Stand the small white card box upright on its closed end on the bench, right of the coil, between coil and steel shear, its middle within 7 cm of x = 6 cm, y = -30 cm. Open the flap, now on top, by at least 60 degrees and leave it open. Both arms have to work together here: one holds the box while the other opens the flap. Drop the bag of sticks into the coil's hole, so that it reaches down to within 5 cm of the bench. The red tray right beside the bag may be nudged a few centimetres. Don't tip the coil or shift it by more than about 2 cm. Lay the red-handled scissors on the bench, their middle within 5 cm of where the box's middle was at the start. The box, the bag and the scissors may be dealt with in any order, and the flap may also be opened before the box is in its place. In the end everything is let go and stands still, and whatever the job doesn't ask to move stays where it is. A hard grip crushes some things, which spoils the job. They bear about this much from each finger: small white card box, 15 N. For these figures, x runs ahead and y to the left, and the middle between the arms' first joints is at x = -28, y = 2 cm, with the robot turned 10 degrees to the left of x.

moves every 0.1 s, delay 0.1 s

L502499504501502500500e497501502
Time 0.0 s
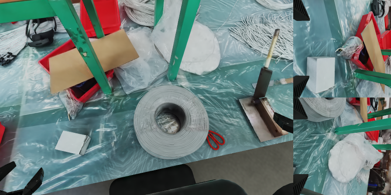C565 R614625304456558569584500554108e615639205 L395664261516558580598498481108e447642158

L510497517502507501500e489503507
L521494533503514502500e479506514
L531492546505522504500e469507522
L540490552505527506500e461506529
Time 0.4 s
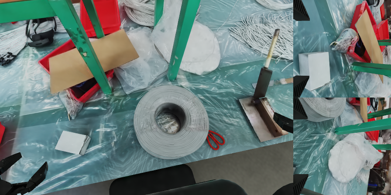C565 R614625304456558569584500554108e615639205 L403662272529556578593503463108e439644164

L547492552504531508500e456503534
L552493547503535511500e452498539
L551499537500536514500e450492541
L545505525498536516500e451485542
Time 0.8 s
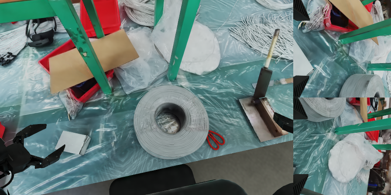C565 R614625304456558569584500554108e615639205 L423659290554560559563518424108e421642178

L535512513495535518500e453479541
L520519502492533521500e456473538
L504522492490530522500e460468533
L488523485489525522500e466466527
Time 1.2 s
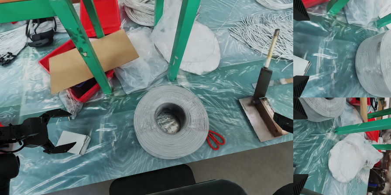C565 R614625304456558569584500554108e615639205 L432666291553581524513520403108e403632193

L476521481489521521500e472466521
L470516480489517519500e477468516
L469512481490512516500e482472511
L473508484492508512500e488479507
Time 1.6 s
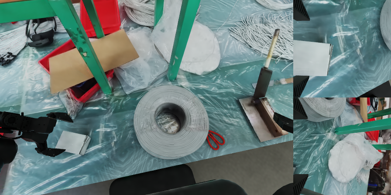C565 R614625304456558569584500554108e615639205 L420673283531595500484505401108e393620201

L483504490495505507500e493488504
L493501496498502502500e497495502
L498501499
hold
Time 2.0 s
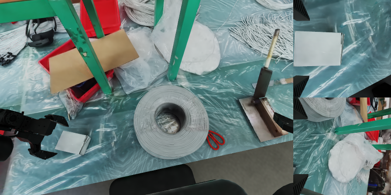C565 R614625304456558569584500554108e615639205 L416674281526597495480500402108e391616202

hold
hold
R499502501e500500499
R497507503499500499500e501498497
R494514504497499497500e503496494
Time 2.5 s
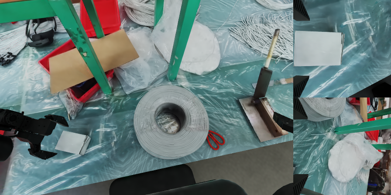C565 R614626305457558569584499554108e615639204 L416674281526597495480500402108e391616202

R489521505496498496500e504494492
R485527507495498495500e505492489
R481532505494498494500e506490487
R477537502493497494500e507489486
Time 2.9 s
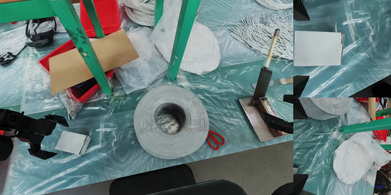C565 R609636308460565565584497555108e617636200 L416674281526597495480500402108e391616202

R475542498493497494500e507487484
R473544494493497495500e506486483
R470545488492497496500e507485484
R469545484492497496500e507485485
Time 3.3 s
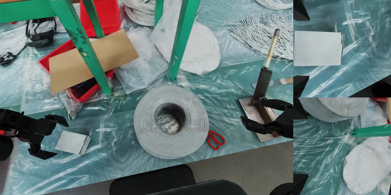C565 R599654307464574557582496557108e619631194 L416674281526597495480500402108e391616202

R469544479492498496500e506484485
R470541474492498497500e506484485
R472537471493498497500e505484486
R475532471493498498500e504486487
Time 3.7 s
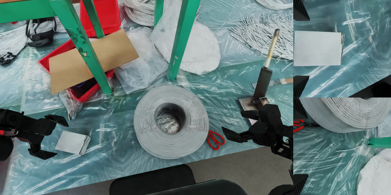C565 R590668300467580551582497558108e621626189 L416674281526597495480500402108e391616202

R477527472493498499500e504488490
R483521476495499499500e503489492
R487515480496500499500e502491492
R492509487e501494496
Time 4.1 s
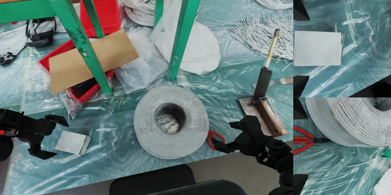C565 R581679290469584544581500558108e622621185 L416674281526597495480500402108e391616202

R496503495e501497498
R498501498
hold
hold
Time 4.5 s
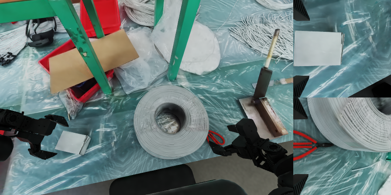C565 R580680289469585543581500558108e622620184 L416674281526597495480500402108e391616202

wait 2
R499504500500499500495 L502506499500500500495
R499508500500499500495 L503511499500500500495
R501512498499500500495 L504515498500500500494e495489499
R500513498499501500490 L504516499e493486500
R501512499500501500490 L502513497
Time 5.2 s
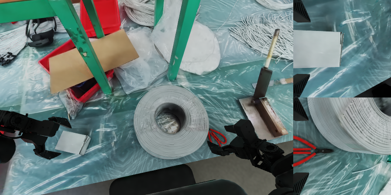C565 R579683289468585543581500559102e623619184 L417678281526596496480501402103e390615202

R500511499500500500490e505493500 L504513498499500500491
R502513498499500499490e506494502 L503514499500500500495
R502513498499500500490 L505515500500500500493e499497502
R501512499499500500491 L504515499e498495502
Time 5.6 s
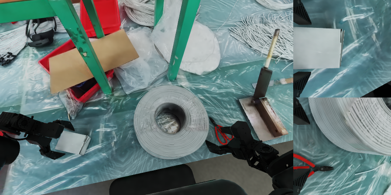C565 R579687289468584543581500559090e624618184 L418683280526597495480500402096e390614202

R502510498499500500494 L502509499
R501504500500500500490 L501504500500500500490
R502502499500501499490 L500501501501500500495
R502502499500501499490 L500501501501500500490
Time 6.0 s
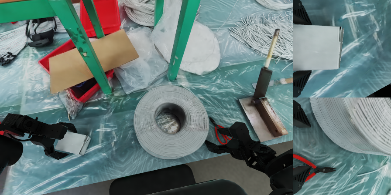C565 R579689289469585543581500559078e624617184 L419687280525597495480500402088e390613203

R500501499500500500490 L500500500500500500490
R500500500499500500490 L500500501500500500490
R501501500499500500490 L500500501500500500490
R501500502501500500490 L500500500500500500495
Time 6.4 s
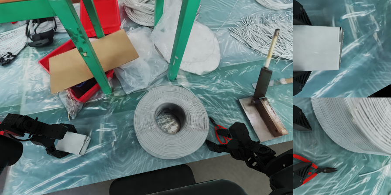C565 R579689289469585543581500559066e624617184 L419687280525597495480500402082e390613203

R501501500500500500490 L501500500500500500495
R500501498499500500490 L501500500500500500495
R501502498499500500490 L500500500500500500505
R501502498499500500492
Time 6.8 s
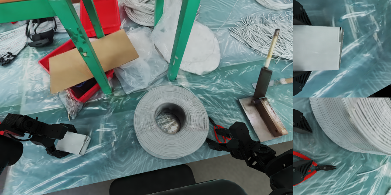C565 R579689289469584544581499559057e624617184 L419687280525597495480500402082e390613203

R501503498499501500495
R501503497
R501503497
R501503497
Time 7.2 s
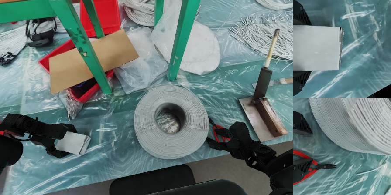C565 R579689289469584544581499559053e624617184 L419687280525597495480500402082e390613203

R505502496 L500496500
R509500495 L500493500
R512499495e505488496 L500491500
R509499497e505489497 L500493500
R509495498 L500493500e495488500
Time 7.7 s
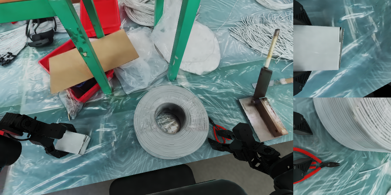C565 R582688288468584543581500559051e625614182 L419684280525597495480500402082e389612203

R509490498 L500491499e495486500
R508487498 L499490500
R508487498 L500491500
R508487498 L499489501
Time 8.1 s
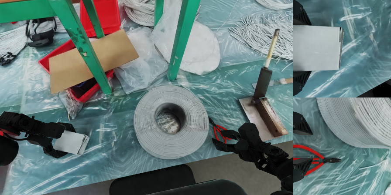C565 R586684287469585543581500559051e625611180 L419681280525597495480500402082e388608203

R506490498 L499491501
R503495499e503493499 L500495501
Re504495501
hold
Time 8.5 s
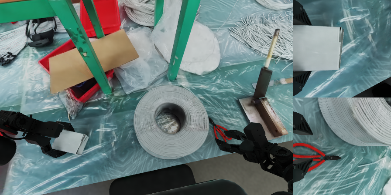C565 R587682286469585543581500559051e626609179 L419679280525597495480500402082e387607203

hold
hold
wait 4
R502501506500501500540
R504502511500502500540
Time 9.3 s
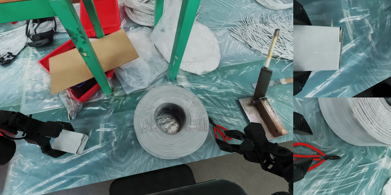C565 R587682286469585543581500558060e626610180 L419679280525597495480500402082e387607203

R504502515500502500538
R503502515500503500520
R503502516501503500509
R502502516501502501500
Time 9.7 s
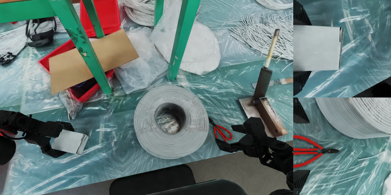C565 R590683292471585544584500555098e627614185 L419679280525597495480500402082e387607203

R502501511
R500506506500501500495
R499511502500501500495
R499511500500500500493e505495502
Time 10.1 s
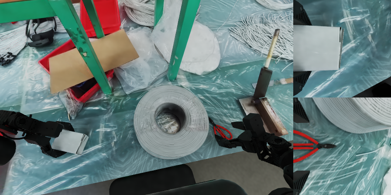C565 R590686295472585545585500553095e628617188 L419679280525597495480500402082e387607203

R500510499500500500490e506493502
R500511498499500500490
R499510498499500500492
R499506500500500500495
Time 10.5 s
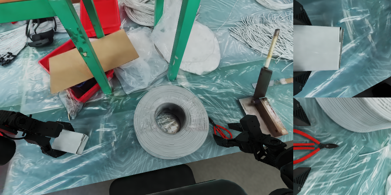C565 R590689295472585545585500553085e629615188 L419679280525597495480500402082e387607203

R499502500500500500490
R500500500500500500490
R500500500500500500490
R500500501500500500490
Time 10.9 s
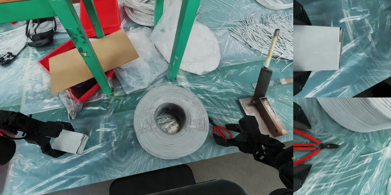C565 R590690295472585545585500553076e629616188 L419679280525597495480500402082e387607203

R500500501500500500490
R500500500500500500490
R500501499500500500490
R500501499500500500495
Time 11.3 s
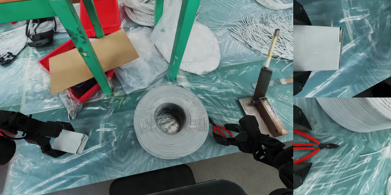C565 R590690295472585545585500553070e629616188 L419679280525597495480500402082e387607203

R500501499500500500495
R500495499500500500495
R501489499500500500505
R499484501
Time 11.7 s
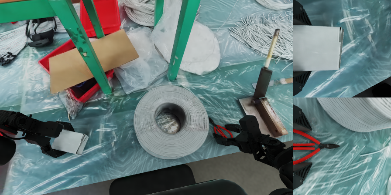C565 R590689295472585545585500553070e629615188 L419679280525597495480500402082e387607203

R498483501
R498482502
R498487503
R498494503
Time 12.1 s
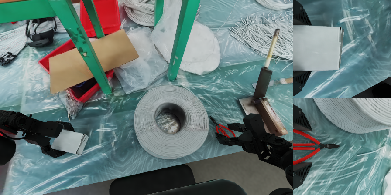C565 R591683295472585545585500553070e628615188 L419679280525597495480500402082e387607203

R498497502
R498497502
R498498502
R498498501
R498498501
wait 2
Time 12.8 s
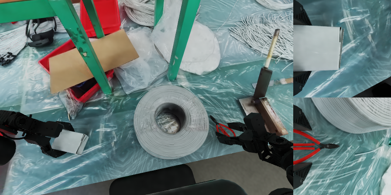C565 R590683295472585545585500553070e628616188 L419679280525597495480500402082e387607203

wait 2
L498499501500499500500e500500499
L493495503500496501500e500501497
L486489504500491501500e501501494
L481484505501488501500e501502491
L476480504501485501500e501502489
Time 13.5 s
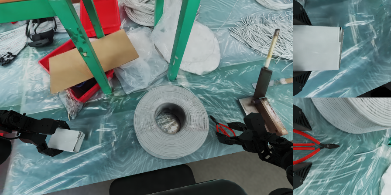C565 R590683295472585545585500553070e628616188 L415675281524597497489500401082e387607201

L472477501500483501500e502502488
L470475498500482500500e502502487
L470475496501482500500e502501486
L472477494500483500500e502500486
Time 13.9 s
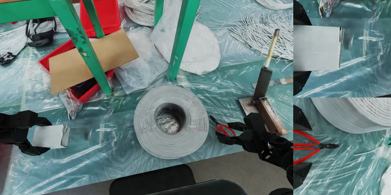C565 R590683295472585545585500553070e628616188 L401663282523597504517500401082e388607196

L476479492500485500500e501499488
L481484493500489500500e501499490
L489491495500493500500e501500494
L495498498500497500500e501501497
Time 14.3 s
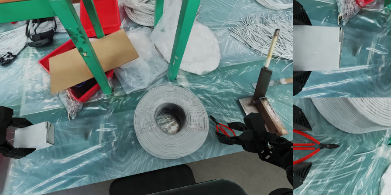C565 R590683295472585545585500553070e628616188 L394657279522597508532500405082e388607192

hold
hold
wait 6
R497491511501497501500e505502510
R489466538506492504500e515505533
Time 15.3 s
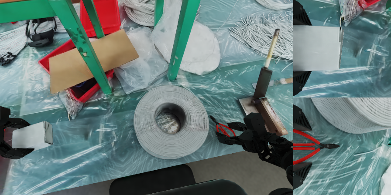C565 R589681296470584544584501555070e630616193 L393657279522597508533500406082e388607192

R484432565513486506500e524504556
R480406574516482507500e526497568
R481400563516484505500e522490565
R489425540513490502500e514489543
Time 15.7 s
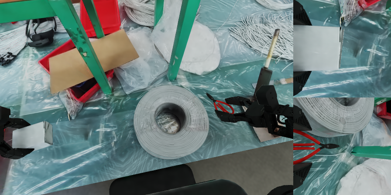C565 R580649320450572549569498573070e638616210 L393657279522597508533500406082e388607192

R497466517506496501500e505494517
R501493505
R501500502
hold
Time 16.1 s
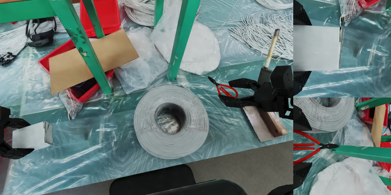C565 R579640324448568551566494575070e640614218 L393657279522597508533500406082e388607192

hold
R502501501
hold
R499501501e500500501
R494501502500499501500e499503504
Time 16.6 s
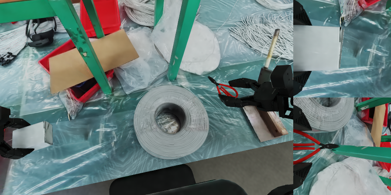C565 R579640325448569551566494575070e640615219 L393657279522597508533500406082e388607192

R486500503500498504500e497508508
R478498506500497506500e495511512
R470497507500495508500e493514518
R463496508500494508500e491516522
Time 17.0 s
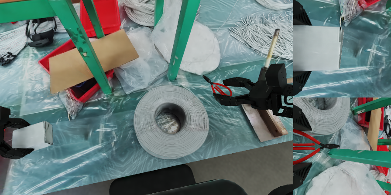C565 R571640327441565548563499578070e638618223 L393657279522597508533500406082e388607192

R457494508500493509500e489516527
R452492508500491509500e487516531
R448490507500490509500e485514535
R444487505500489509500e484511538
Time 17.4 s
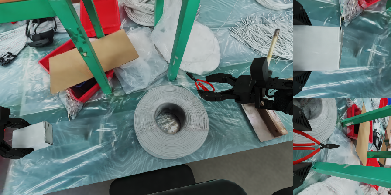C565 R552638330429557540553507585070e634623235 L393657279522597508533500406082e388607192

R441485503500488508500e483508540
R441484501500487506500e481504543
R442484498501487504500e481500543
R445485495501487502500e481496542
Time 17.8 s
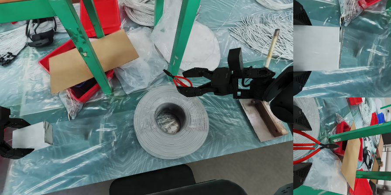C565 R529633330418551526536511593070e628625251 L393657279522597508533500406082e388607192

R448486493502487500500e481492541
R453488492502487499500e482488539
R458491491502488498500e483485536
R463493492502489496500e484483533
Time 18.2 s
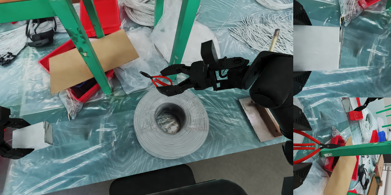C565 R510630327416552512520509598070e621621267 L393657279522597508533500406082e388607192

R469495493503491495500e485481530
R475496494503492495500e488481525
R480498495503493495500e490481521
R484499497503494496500e491483517
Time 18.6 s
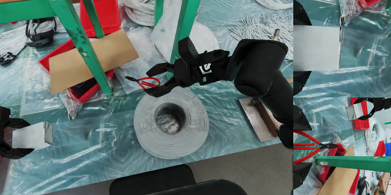C565 R501629325419558505510505599070e617614276 L393657279522597508533500406082e388607192

R489499498502496496500e493486513
R493500499501498497500e495489510
R495499500501498498500e496494506
R497499500e498498503
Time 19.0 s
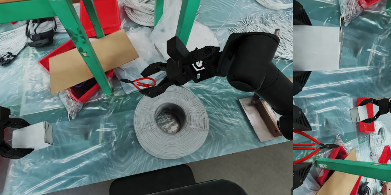C565 R497630325422562503505502600070e615609281 L393657279522597508533500406082e388607192

R498499500
R498499499
R498499499
R498499499
hold
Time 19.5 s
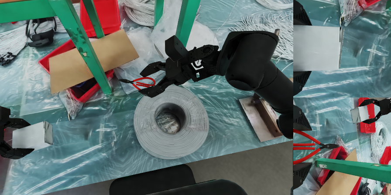C565 R497630325422563502505502600070e613609282 L393657279522597508533500406082e388607192

hold
R494503499500500501500e497503500
R478512496498500502500e488508504
R457526489496499503500e474514508
R438537479495497503500e461519511
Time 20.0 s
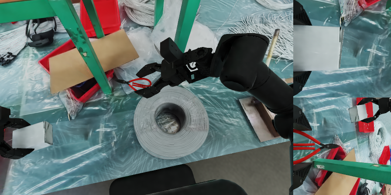C565 R488634324420560502505504600070e607612284 L393657279522597508533500406082e388607192

R424546468495496502500e450520511
R417553456496496500500e441520509
R416557444497496498500e437518505
R420557436500495497500e436515501
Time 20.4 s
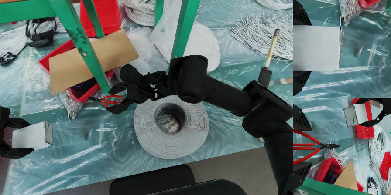C565 R459652313419559497502508600070e590619287 L393657279522597508533500406082e388607192

R430554432502494497500e439511496
R443548435504495496500e445507493
R457540445506496496500e454504492
R469528456505496498500e466502492
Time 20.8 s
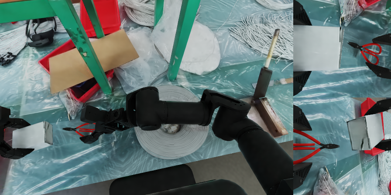C565 R429674286423563495496503600070e565623286 L393657279522597508533500406082e388607192

R483517474503497499500e480501495
R494507491e493500498
hold
hold
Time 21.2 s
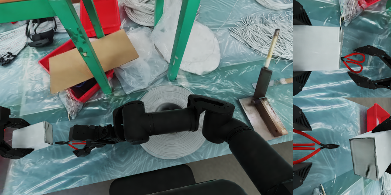C565 R425678279424564494493501600070e558623285 L393657279522597508533500406082e388607192

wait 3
R500506500501500500490
R500512500
R501517499
R501517497
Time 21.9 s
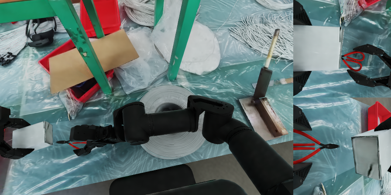C565 R425682280423564496494499600069e558624284 L393657279522597508533500406082e388607192

R501513497
R501512497
R501513498
R501512497
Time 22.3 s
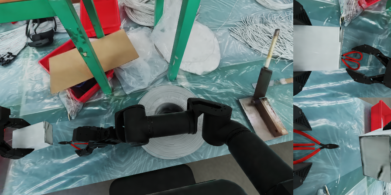C565 R424685280423564496494499600069e558625283 L393657279522597508533500406082e388607192

R503509497499500499518
R504507498499500499519
R505498499499500499515
R506492499499500499507
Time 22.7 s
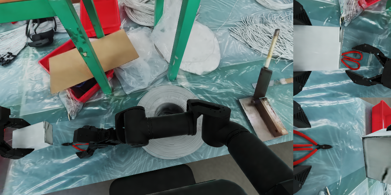C565 R425687279423564495494500600085e558626283 L393657279522597508533500406082e388607192

R505486500
R504491501
R504492501500500500460
R506490500500500500460
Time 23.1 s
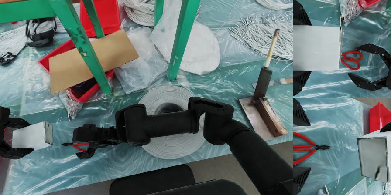C565 R426683279423564495493500600084e559625284 L393657279522597508533500406082e388607192

R506486500500500500460
R506486500500501499460
R504487500500500500463
R502493500500500500474e503493505
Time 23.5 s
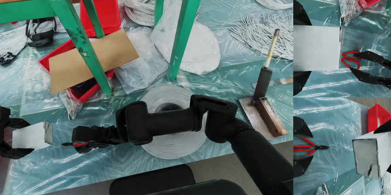C565 R428677279423564495494500600025e561623286 L393657279522597508533500406082e388607192

R503499501499500500487e502495504
R502501500500500500495
R503503501
R502502499
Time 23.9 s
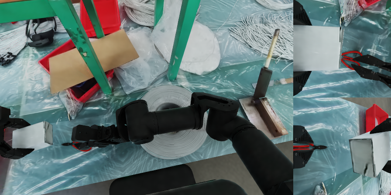C565 R428676279423564496494500600013e561622286 L393657279522597508533500406082e388607192

R502502499
R502501499
hold
hold
hold
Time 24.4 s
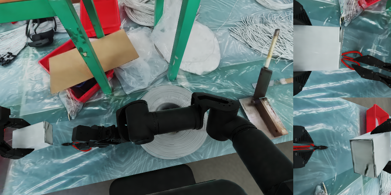C565 R428676279423564496494500600013e563621288 L393657279522597508533500406082e388607192

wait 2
R505495507499500499500e504496504
R519479525498501498500e517486512
R537453546498503498500e534471522
R553427557498503499500e550458526
R566408553e560448523
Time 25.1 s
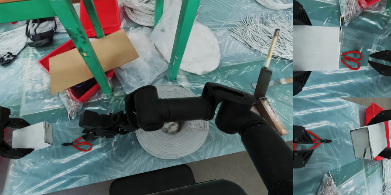C565 R440665288426567493496506600013e572614291 L393657279522597508533500406082e388607192

R575399540503500500500e565443515
R578402522506497499500e562443504
R572415507507496499500e555450496
R559438498507498498500e544461491
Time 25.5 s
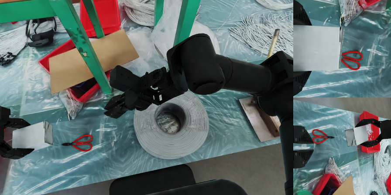C565 R476625299428569492492504600013e597593296 L393657279522597508533500406082e388607192

R537464497506499498500e527476492
R514484500504499500500e511490496
R503495500
hold
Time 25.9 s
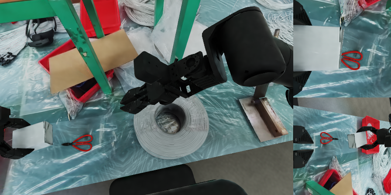C565 R485616298430571494491499600013e606585293 L393657279522597508533500406082e388607192

hold
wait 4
L503499501501500499500e501502500
L509498505501500498500e501503502
L518496511502500497500e500504506
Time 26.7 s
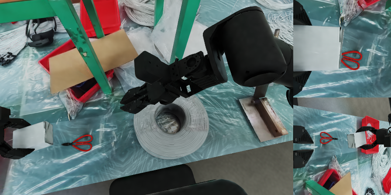C565 R485616298429571494491499600013e607585293 L395656280524597508534500406082e388608193

L527494517503501496500e500505510
L535492520504501494500e501507513
L542489522504501493500e501507516
L547486523504502493500e501506520
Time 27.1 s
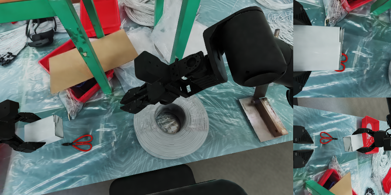C565 R485616298429571494491499600013e607585293 L408654287532594512534501406082e389610198

L552483523504503494500e501505523
L555481521504504494500e501504525
L557479517503505495500e501501527
L556479512502505496500e501498528
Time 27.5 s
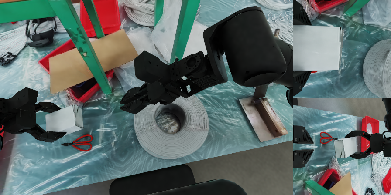C565 R485616298429571494491499600013e607585293 L431647294541590514530501405082e389612207

L554480507502506497500e501496528
L550481503502506499500e501493528
L546483499501505500500e501491528
L540486495500505502500e501488526
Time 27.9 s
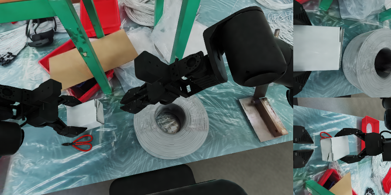C565 R485616298429571494491499600013e607585293 L451640295545589512524502403082e390610218

L533489492500505503500e501487524
L527491491500504504500e501487520
L521494490499503504500e501487517
L515496491499503503500e501489513
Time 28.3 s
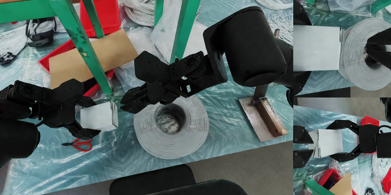C565 R485616298429571494491499600013e607585293 L463636291541591509519501402082e391605226

L509497494500502503500e500492509
L505498497e500494505
L503499499e500497502
hold
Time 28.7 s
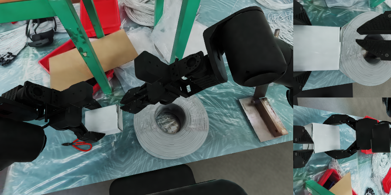C565 R485616298429571494491499600013e607585293 L465636290539592508517501401082e391603230

hold
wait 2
R494501500
R488503499
R484504498499499500500
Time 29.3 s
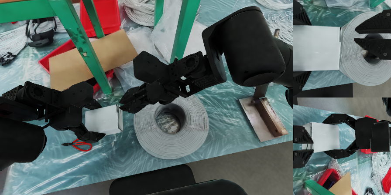C565 R483616298429570495491498600013e605585294 L465636289539592508517501401082e391602230

R484503498
R486503499499499501500
R489504499
R491507498
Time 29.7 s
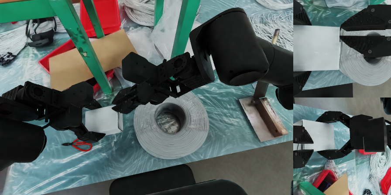C565 R478617298429570493490499599013e601586296 L466636289539592508517501401082e391602230

R494508499
R498508499
R500508499
R501509499
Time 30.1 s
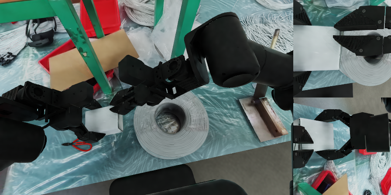C565 R476619297428570493490499599013e600587296 L466636289539592508517501401082e391602230

R504508499
R506508499
R507509500
R508510501
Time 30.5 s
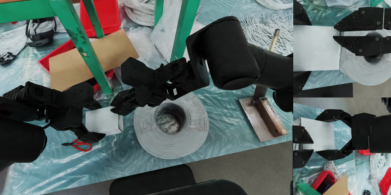C565 R477620297428569493489499599013e601588295 L466636289539592508517501401083e391602230

R508509501
R507508500
R505506499
R505506499
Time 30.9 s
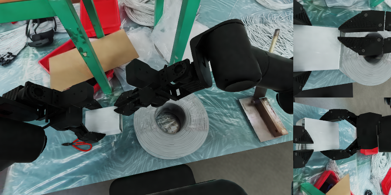C565 R479622298428569493490499599013e604589294 L466636289539592508517501401083e391602230

R506506499
R506506499
R504505499
R504505499
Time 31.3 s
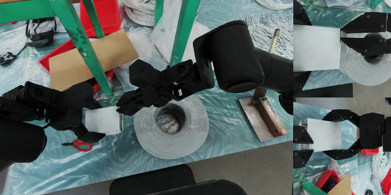C565 R481622298428569494490499599013e605589293 L466636289539592508517501401083e391602230

R504505499
R504505499
R504504499
R504504499
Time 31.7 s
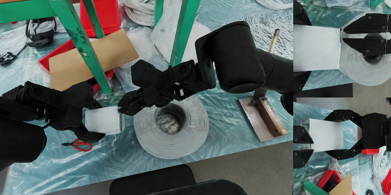C565 R482623298428569494490499599012e606589293 L466636289539592508517501401083e391602230

R502504498
R499499498
R496495498
R496496499
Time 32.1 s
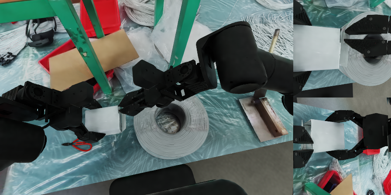C565 R482623298429570493490499599012e607589293 L466636290539592508517502401082e391602230

R498498500
hold
hold
R497500500
R495500499
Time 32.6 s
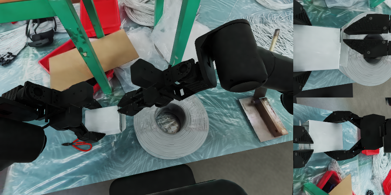C565 R481622298429570493490499599012e605589293 L466636290539592508517502401082e391602230

R496505499
R498510499
R505510499 Le497493498
R511507499 Le497491498
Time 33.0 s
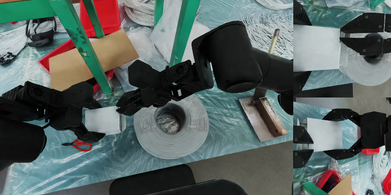C565 R481624298429570493489499599012e606590293 L466636289539592508517501401082e391602230

R513507501 L498499501
R512508501
R511510500
R510511500
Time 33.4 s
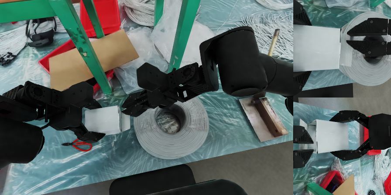C565 R485626298428570493490499599012e610591291 L465636289539592508517501401082e390601229

R509512499
R508513499
R506514499
R504515499
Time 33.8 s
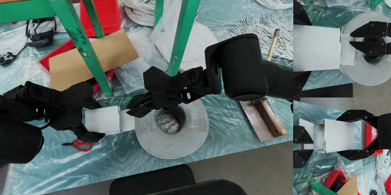C565 R489630299428569494490499599012e614592288 L465636289539592508517501401082e390600229

R503515498
R503516498 Le498494499
R502505495498500506533 Le498494499
R500494491496501512533
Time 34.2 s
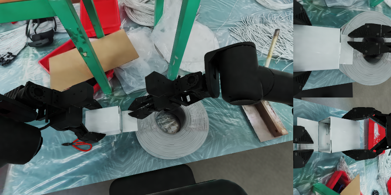C565 R489634298426566493489499599020e617595285 L465636290539592508517502401082e390599229

R501495492497501510524
R498500492497499510528
R494502492497497513522
R494506491496497513534
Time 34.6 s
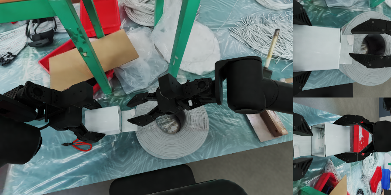C565 R487630296416553491489499599053e623598279 L465636289539592508517501401082e390599229

R494507491496497513525
R494506492496497513535
R494507492496497513525
R491507495496499512517
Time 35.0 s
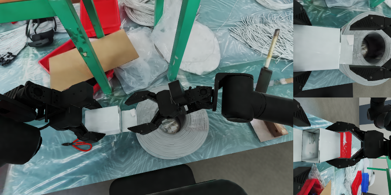C565 R483630293407532484483498598096e626605273 L465636289539592508517501401082e390599229

R488507496496500511507
R486505495496500511500
R486506495496500510500
R492505496497500506500
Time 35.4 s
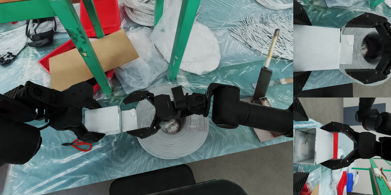C565 R478631292403515483483499599102e624612271 L465636289539592508517501401082e390599229

R491504497498500501495
R488502497499500500495
R485501497500499500495 Le498494499
R487502498 Le498494499
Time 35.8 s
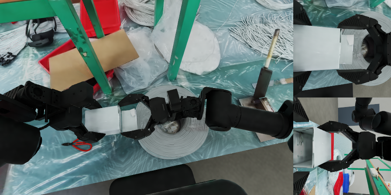C565 R474632290403514483482500598098e620616272 L466636289539592508517501401082e390598229

R489500498
R491501498
R495501499500500500495
R498501500500501500495
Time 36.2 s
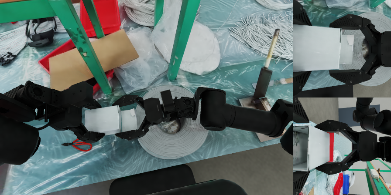C565 R470631289403514482482500598097e618618274 L465636289539592508517501401082e389597229

R499502501500501500490
R499502499499500500490
R500501499499500500490
R500501499499500500490
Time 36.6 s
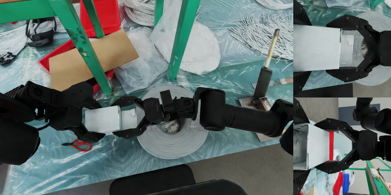C565 R470631290402514483483500599085e617618274 L465636289539592508517501401082e389597229

R500501499500500500490
R500501499500500500490
R500501500500500500495
R500501500500500500495
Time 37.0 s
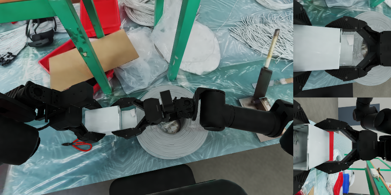C565 R470632290402514483483500599083e617618273 L465636289539592508517501401082e389597229

R500501500500500500495 L500500500500500500514
R500501500500500500505 L500500500500500500513
L500500500500500500510
hold
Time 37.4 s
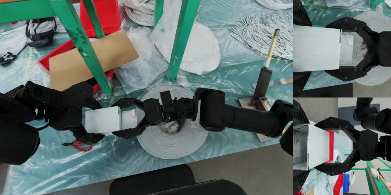C565 R470632290402514483483500599083e617618273 L465636289539592508517501401094e389597229

hold
hold
hold
R501498500 L498496500500500500513
R502498500 L497492499500500500513
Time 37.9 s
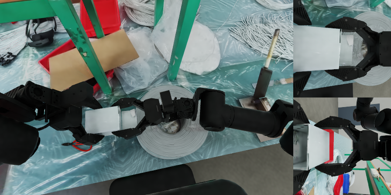C565 R470632290402514483483500599083e617618273 L465635289539592508517501401097e389597228

R503498500 L496490499500500500511
R504498500 L496491499500500500505
R504498500 L496492500
R503498500 L498494500
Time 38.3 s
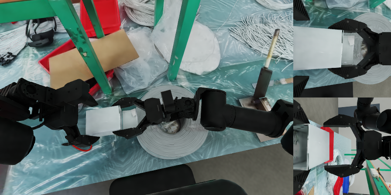C565 R471631290402514483483500599083e618617273 L464632289539592508517501401108e389595228

R505495501 L497492499
R507492501 L495488498
R509490502 L494486499
R509490502 L494486500
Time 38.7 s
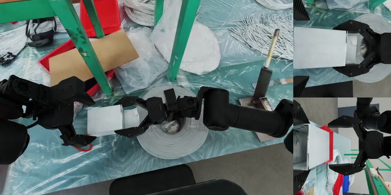C565 R473630290402513483483501599083e620616273 L462629289539592508517501401108e388593227

R508492502 L495488500
R504495501 L497493500e498491497
R502498500 L499498500e498493497
hold
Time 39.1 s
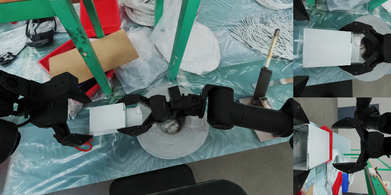C565 R475627291402513483483500599083e622614272 L461625289539592508517501401108e388591227

hold
hold
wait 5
R501499501e500500500
R504497506501500500500e501500498
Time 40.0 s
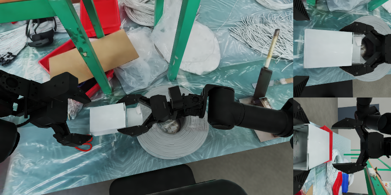C565 R476627291402514483483500599083e622614272 L461625289539592508517501401108e387590226

R508496512503500501500e503501496
R513496520505501501500e505502493
R518497527506502501500e507503490
R524496531507503500500e509502488
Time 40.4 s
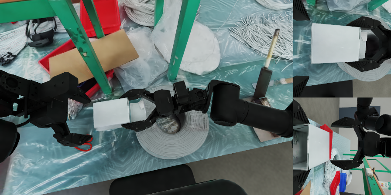C565 R481624297402513483482493598083e624614269 L461625289539592508517501401108e387590226

R530498535508503499500e511502486
R536499537509503498500e512501485
R542501539510504496500e513500483
R549503539510504494500e514498482
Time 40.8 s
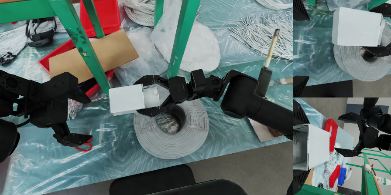C565 R495623310403519488484480597083e628614264 L461625289539592508517501401108e387590226

R555506539510504492500e515496482
R560508537510504491500e515494482
R564509534510504489500e515493482
R567510532509505487500e514492482
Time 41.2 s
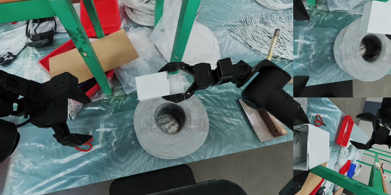C565 R519625323406534495483468593083e634612257 L461625289539592508517501401108e387590226

R569508528507505486500e513491483
R571507523506504485500e513489484
R570506519505504485500e512488485
R567504516504504485500e511488486
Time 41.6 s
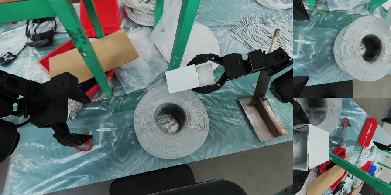C565 R548628331415553503480463591083e639608250 L461625289539592508517501401108e387590226

R564503512504504486500e509488488
R559500508503504487500e508488489
R553500505501503488500e507489491
R545499504501503489500e505490494
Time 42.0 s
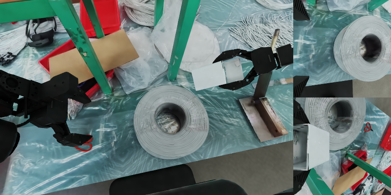C565 R572628334428569508476464590083e642603246 L461625289539592508517501401108e387590226

R536498503501503491500e504492495
R526499501500502494500e503494496
R516500501500501497500e502497498
R508501501e501499499
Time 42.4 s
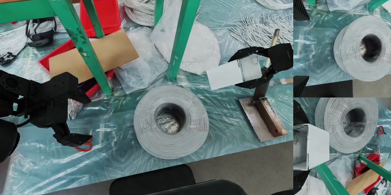C565 R582626334434575510474466590083e644601245 L461625289539592508517501401108e387590226

R503502501
R502503500
R502502500
R501502500
R501502500
R501502500
hold
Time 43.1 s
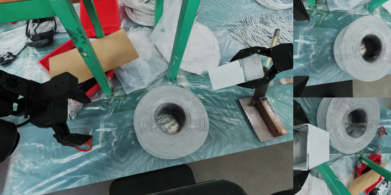C565 R583627334435575510474466590083e644600244 L461625289539592508517501401108e387590226

R501506498499500498500e500500499
R502518492499499493500e501500496
R503534481499496486500e502501492
R505546472499493480500e503501488
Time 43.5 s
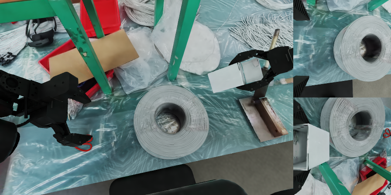C565 R585634331443582508469470590083e644601242 L461625289539592508517501401108e387590226

R508552465499492477500e503501486
R512551461500490475500e504500483
R514547459501489475500e504498482
R514539460502489476500e504496482
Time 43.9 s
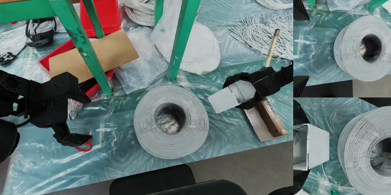C565 R590655317476597504449484585083e645600236 L461625289539592508517501401108e387590226

R514530462503488478500e504495483
R511521467503489481500e504494485
R508514473503491484500e503494488
R504508480503492489500e502495491
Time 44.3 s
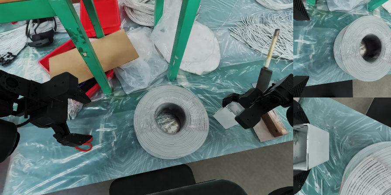C565 R596664305505600508435497576083e647598230 L461625289539592508517501401108e387590226

R501504487502495494500e501497494
R500502494500498498500e501498498
R500500498
hold
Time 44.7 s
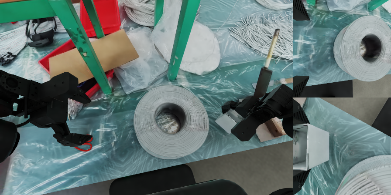C565 R596665302510599509431500572083e647597228 L461625289539592508517501401108e387590226

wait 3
Le500500500
L502502501e500500500
L503504503501501499500e500500500
L505507504e500500499
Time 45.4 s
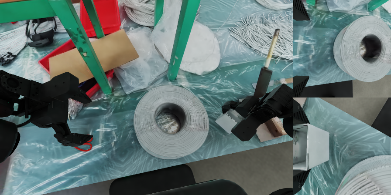C565 R596665302510599509431500573083e647597228 L462625289539591509516502401108e387590226

L506509505502501499500e500500499
L509510506503502498500e500500499
L510511507502501497500e500500499
L512513508502500496500e500500500
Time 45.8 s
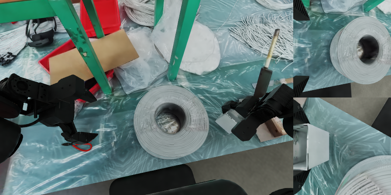C565 R596665302510599509431500572083e647597228 L465629292543590511515505401108e387590226

L514512509503500495500e500500499
L516512509503499494500e500500499
L518512511503498493500e500500499
L519511511504497492500e500500499
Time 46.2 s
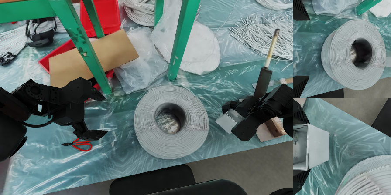C565 R596665302510599509431500572083e647597228 L472634296549586515516508402108e387590226

L519509512504496492500e500500498
L519507514503494491500e500500499
L519505516503492489500e500501499
L517504518502489489500e499501498
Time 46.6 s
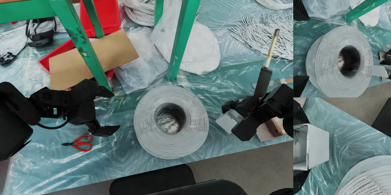C565 R596665302510599509431500572083e647597228 L480636302559577525525511404108e387590225

L513504520501487489500e499500498
L509502523502485489500e499500497
L502503525501482489500e499501496
L496504526499480489500e499501496
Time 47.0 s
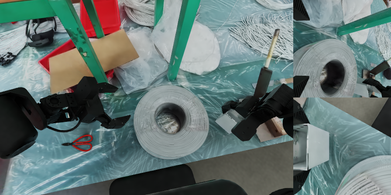C565 R596665302510599509431500572083e647597228 L486637313565563543550507414108e387590224

L488506528498479490500e499501497
L481509528497477492500e499501497
L474513527496475493500e499501497
L467517524495474494500e499501496
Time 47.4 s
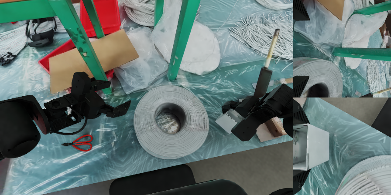C565 R596665302510599509431500572083e647597228 L479639325554557562577495437108e386591222

L460522521493473495500e499501496
L456525516492473497500e499501497
L452528511491474499500e499500497
L450531504490474499500e499500497
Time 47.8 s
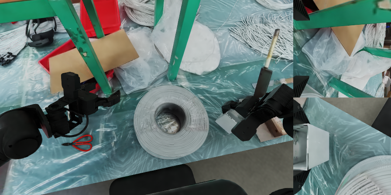C565 R596665302510599509431500572083e647597228 L460649333529563572595486474108e386591221

L448533498489474500500e499501496
L449534491489476501500e499501497
L451533487489478502500e499501497
L455532482488479503500e500501498
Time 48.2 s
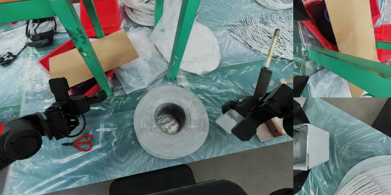C565 R596665302510599509431500572083e647597228 L438663331502574567598487513108e386591220

L459528479489481503500e500501498
L465525478490483502500e500500497
L469522478490485502500e500500498
L475518480492488502500e500500498
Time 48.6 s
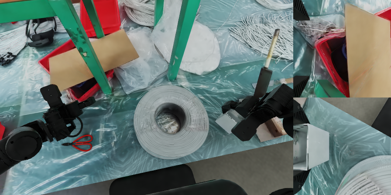C565 R596665302510599509431500572083e647597228 L422673322482584552592495540108e385592219

L480513483494491502500e500500498
L486510486495494501500e500500499
L492505493497496501500e500500500
L497502498e500501501
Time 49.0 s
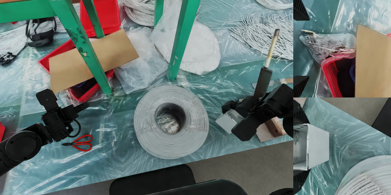C565 R596665302510599509431500572083e647597228 L416677317476586544587499549108e385592218

hold
hold
hold
hold
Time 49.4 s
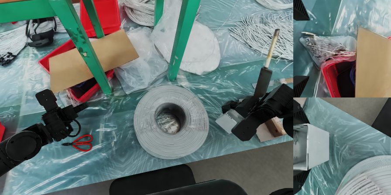C565 R596665302510599509431500572083e647597228 L416678317475587543587500549108e386592219

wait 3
R499504499 L499505502500500500495
R499504499e499504499 L498505502500500500495e501501503
R499506500 L498508503500499500495
R499507501 L497511505500499500490
R499508500501500500500 L497514505500499500490
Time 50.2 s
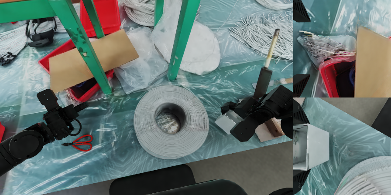C565 R596668301510599509431500572083e647598228 L415681319475586544586500550102e386593220

R499505500e500502499 L498510502500499500493e502503505
R499506499 L499510502
R498507500 L498512504500499500500
R499505500 L498509502
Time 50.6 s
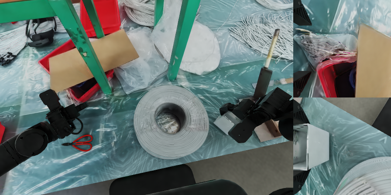C565 R595670301510599510431500572083e647598228 L414685320474586543585500552094e387594223

R500505500 L497509503499500500495
R500506501 L495510506500500500495
R500505500e500502499 L497508503499500500495e501503504
R500505500 L497508503
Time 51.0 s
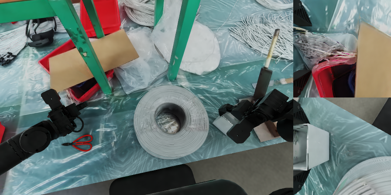C565 R595672301510599510431500572083e647598228 L413687322474586543585500552091e388595225

R500503501 L498505504
R500502501501500500520 L499503501500500500495
R501501501501500500520 L500501500500500500495
R500501500500500500516 L501500500500500500490
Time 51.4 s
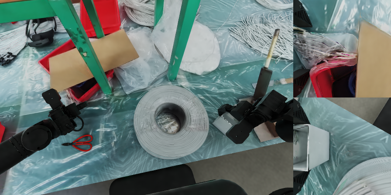C565 R595673301510599510430500572095e647599229 L412689323474587543585500552086e388596226

R500501500500501500507e501496501 L500500499500500500490
L500500499500500500490
L499500499500500500490
L499501499500500500490
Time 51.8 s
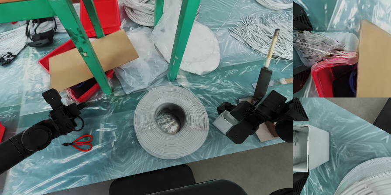C565 R596673301510599510431500572102e647598229 L412689323474587543585500552074e388596226

L499501500500500500490
L500501499500500500490
L500501499500500500490
L500501499500500500490
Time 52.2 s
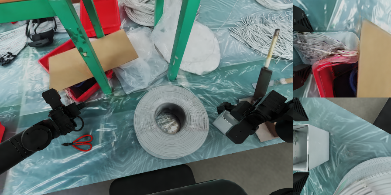C565 R595673301510599510431500572102e647598229 L412689323474586543585500552068e388596226

L500501499500500500495
L500501499500500500495
R500496500500500500506 L501498498500500500495
R500492500500500500506 L503496496500500500505
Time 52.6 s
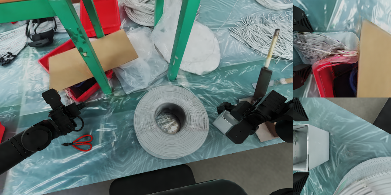C565 R595672301510599510431500572103e647598229 L412689323474586543585500552068e388596225

R500488500500500500505 L505495494
R500485501 L507495494
R500484502 L508495494
R500485502 L508495493
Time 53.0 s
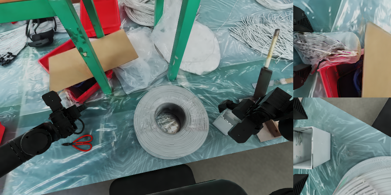C565 R595667301510599509431500572107e647598229 L414688319473587543585500552068e387595223

R500485501 L508495493
R501484501 L508495493
R501485501 L508496493
R500486501 L507496494
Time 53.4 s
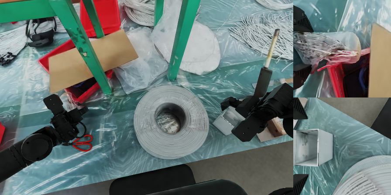C565 R595661301510599509431500572107e647598228 L417687315474587543585500552068e387595221

R500486501e502493500 L506490496
R500485501e502493500 L505485498
R501486501 L504482500
R501486500 L504481501
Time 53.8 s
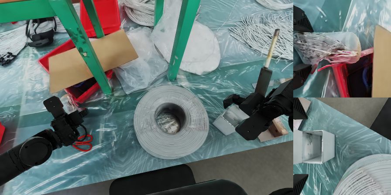C565 R595656301510599509431500572107e647596229 L418684313473587542585501552068e386594219

R501485501 L504481500
R500485502 L504481501
R500485502 L504481501
R500485502e501493501 L504482501
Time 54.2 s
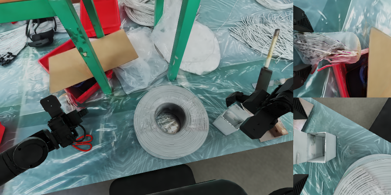C565 R595651301510599509431500572107e647596229 L419679311473587542585501552068e385593217

R501491501e501494500 L502488502
R501498500 L501493503
L501495503
L501495504
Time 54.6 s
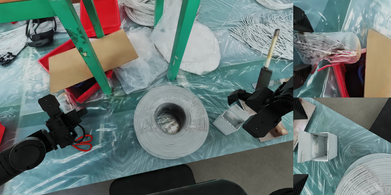C565 R595648301510599510431500572107e648595230 L420676310474587542585501552068e385592216

L500495504
L500495504
L501497502
L501499501
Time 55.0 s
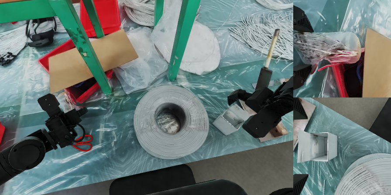C565 R595648301510599510431500572107e648595230 L420676311474586543585500552068e385592216

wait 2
L500498502e500500500
L497494506503500502500e500500500
L495490509507499504500e500500500
L496486511510499505500e500501500
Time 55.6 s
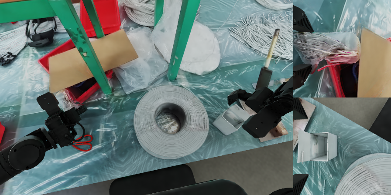C565 R595648301510599510431500572107e648595230 L419672314471583548585499553068e385592216

L498480514513499506500e500502500
L500473515516499506500e500502500
L505468514517500505500e500502500
L509462512519501504500e500502500
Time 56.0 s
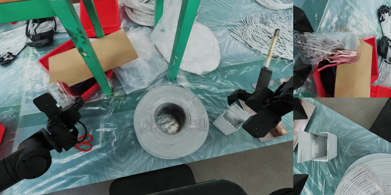C565 R595648301510599510431500572107e648595230 L418660322463566566584494553068e385593216

L514456510521501502500e500502500
L519454504521502500500e500502500
L523452501522503498500e500502500
L523454496521503496500e500502500
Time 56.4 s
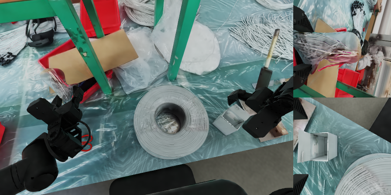C565 R595648301510599510431500572107e648595230 L425637325465539585586477546068e385594216

L524456491519504495500e500502499
L523461488516504495500e500502498
L519466487514504494500e500501499
L516473488512504494500e500500499
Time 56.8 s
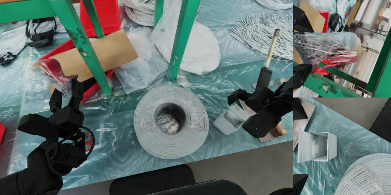C565 R595648301510599510431500572107e648595230 L434619321472517594585459533068e385594216

L512480490508503496500e500501499
L507490493504502497500e500500499
L502498497e500500499
hold
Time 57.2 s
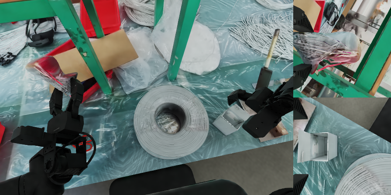C565 R595648301510599510431500572107e648595230 L437613318476511596584453526068e385594216

hold
hold
hold
L510501503500503502500e501501503
L538503510502513507500e503503515
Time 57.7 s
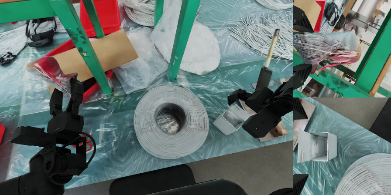C565 R595648301510599510431500572107e648595230 L438613318477511597585454525068e386595219

L575508515504525512500e507505529
L604518511504534517500e512507540
L623529498505540519500e517508546
L628540480505543520500e521509548
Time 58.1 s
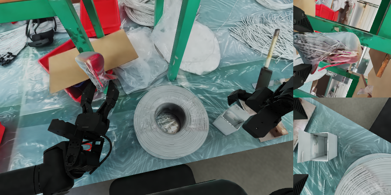C565 R595648301510599510431500572107e648595230 L480619321524502597594474477068e391597231

L620549464503543519500e524508544
L599550456502538517500e524507538
L571543458501529514500e520505529
L540529472500517509500e513503517
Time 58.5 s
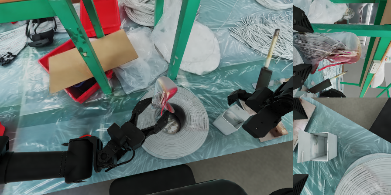C565 R595648301510599510431500572107e648595230 L523638303571510570570498429067e399600246

L514512489500507503500e505501507
L502504498
hold
hold
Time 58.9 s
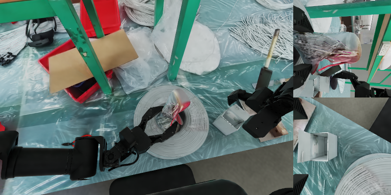C565 R595648301510599510431500572107e648595230 L526641300574512566566500425067e402600249

hold
L501500499500500500540
L500500499500500500540
L500500500500500500532
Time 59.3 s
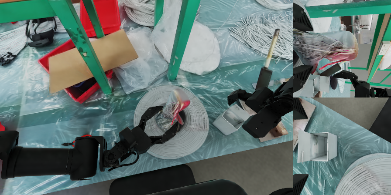C565 R595648301510599510431500572107e648595230 L526641300575512565566500425093e402600249

L500500500500500500515
hold
hold
hold
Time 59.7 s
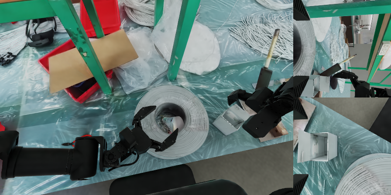C565 R595648301510599510431500572107e648595230 L526641300575512565566500425108e402600249

hold
L500496500
L500492500
L496491497
L492491494
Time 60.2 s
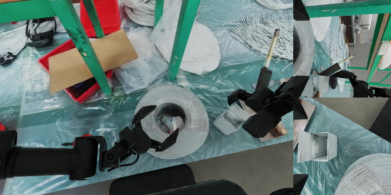C565 R595648301510599510431500572107e648595230 L526638300575512566566500425108e400599248

L491492491
L491492491
L491493491
L491493491
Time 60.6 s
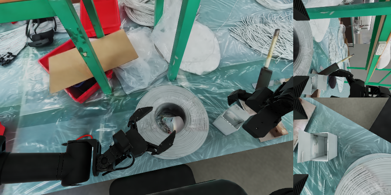C565 R595648301510599510431500572107e648595230 L522635296575512566566500425108e397596244

L491493492
L495496495
L498499499
hold
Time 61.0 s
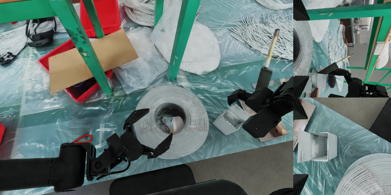C565 R595648301510599510431500572107e648595230 L520633294575512565566500425108e394595240

hold
hold
hold
hold
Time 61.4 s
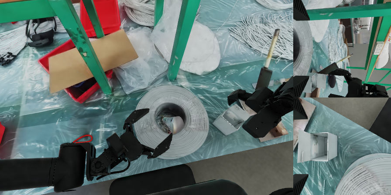C565 R595648301510599510431500572107e648595230 L520633294575512565566500425108e394595240

hold
hold
hold
hold
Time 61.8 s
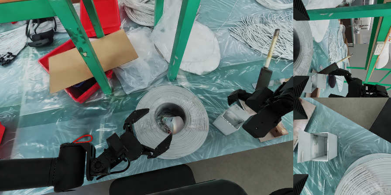C565 R595648301510599510431500572107e648595230 L520633294575512565566500425108e394595240

hold
hold
hold
hold
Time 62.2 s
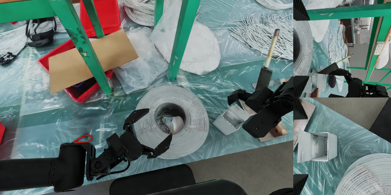C565 R595648301510599510431500572107e648595230 L520633294575512565566500425108e394595240

done
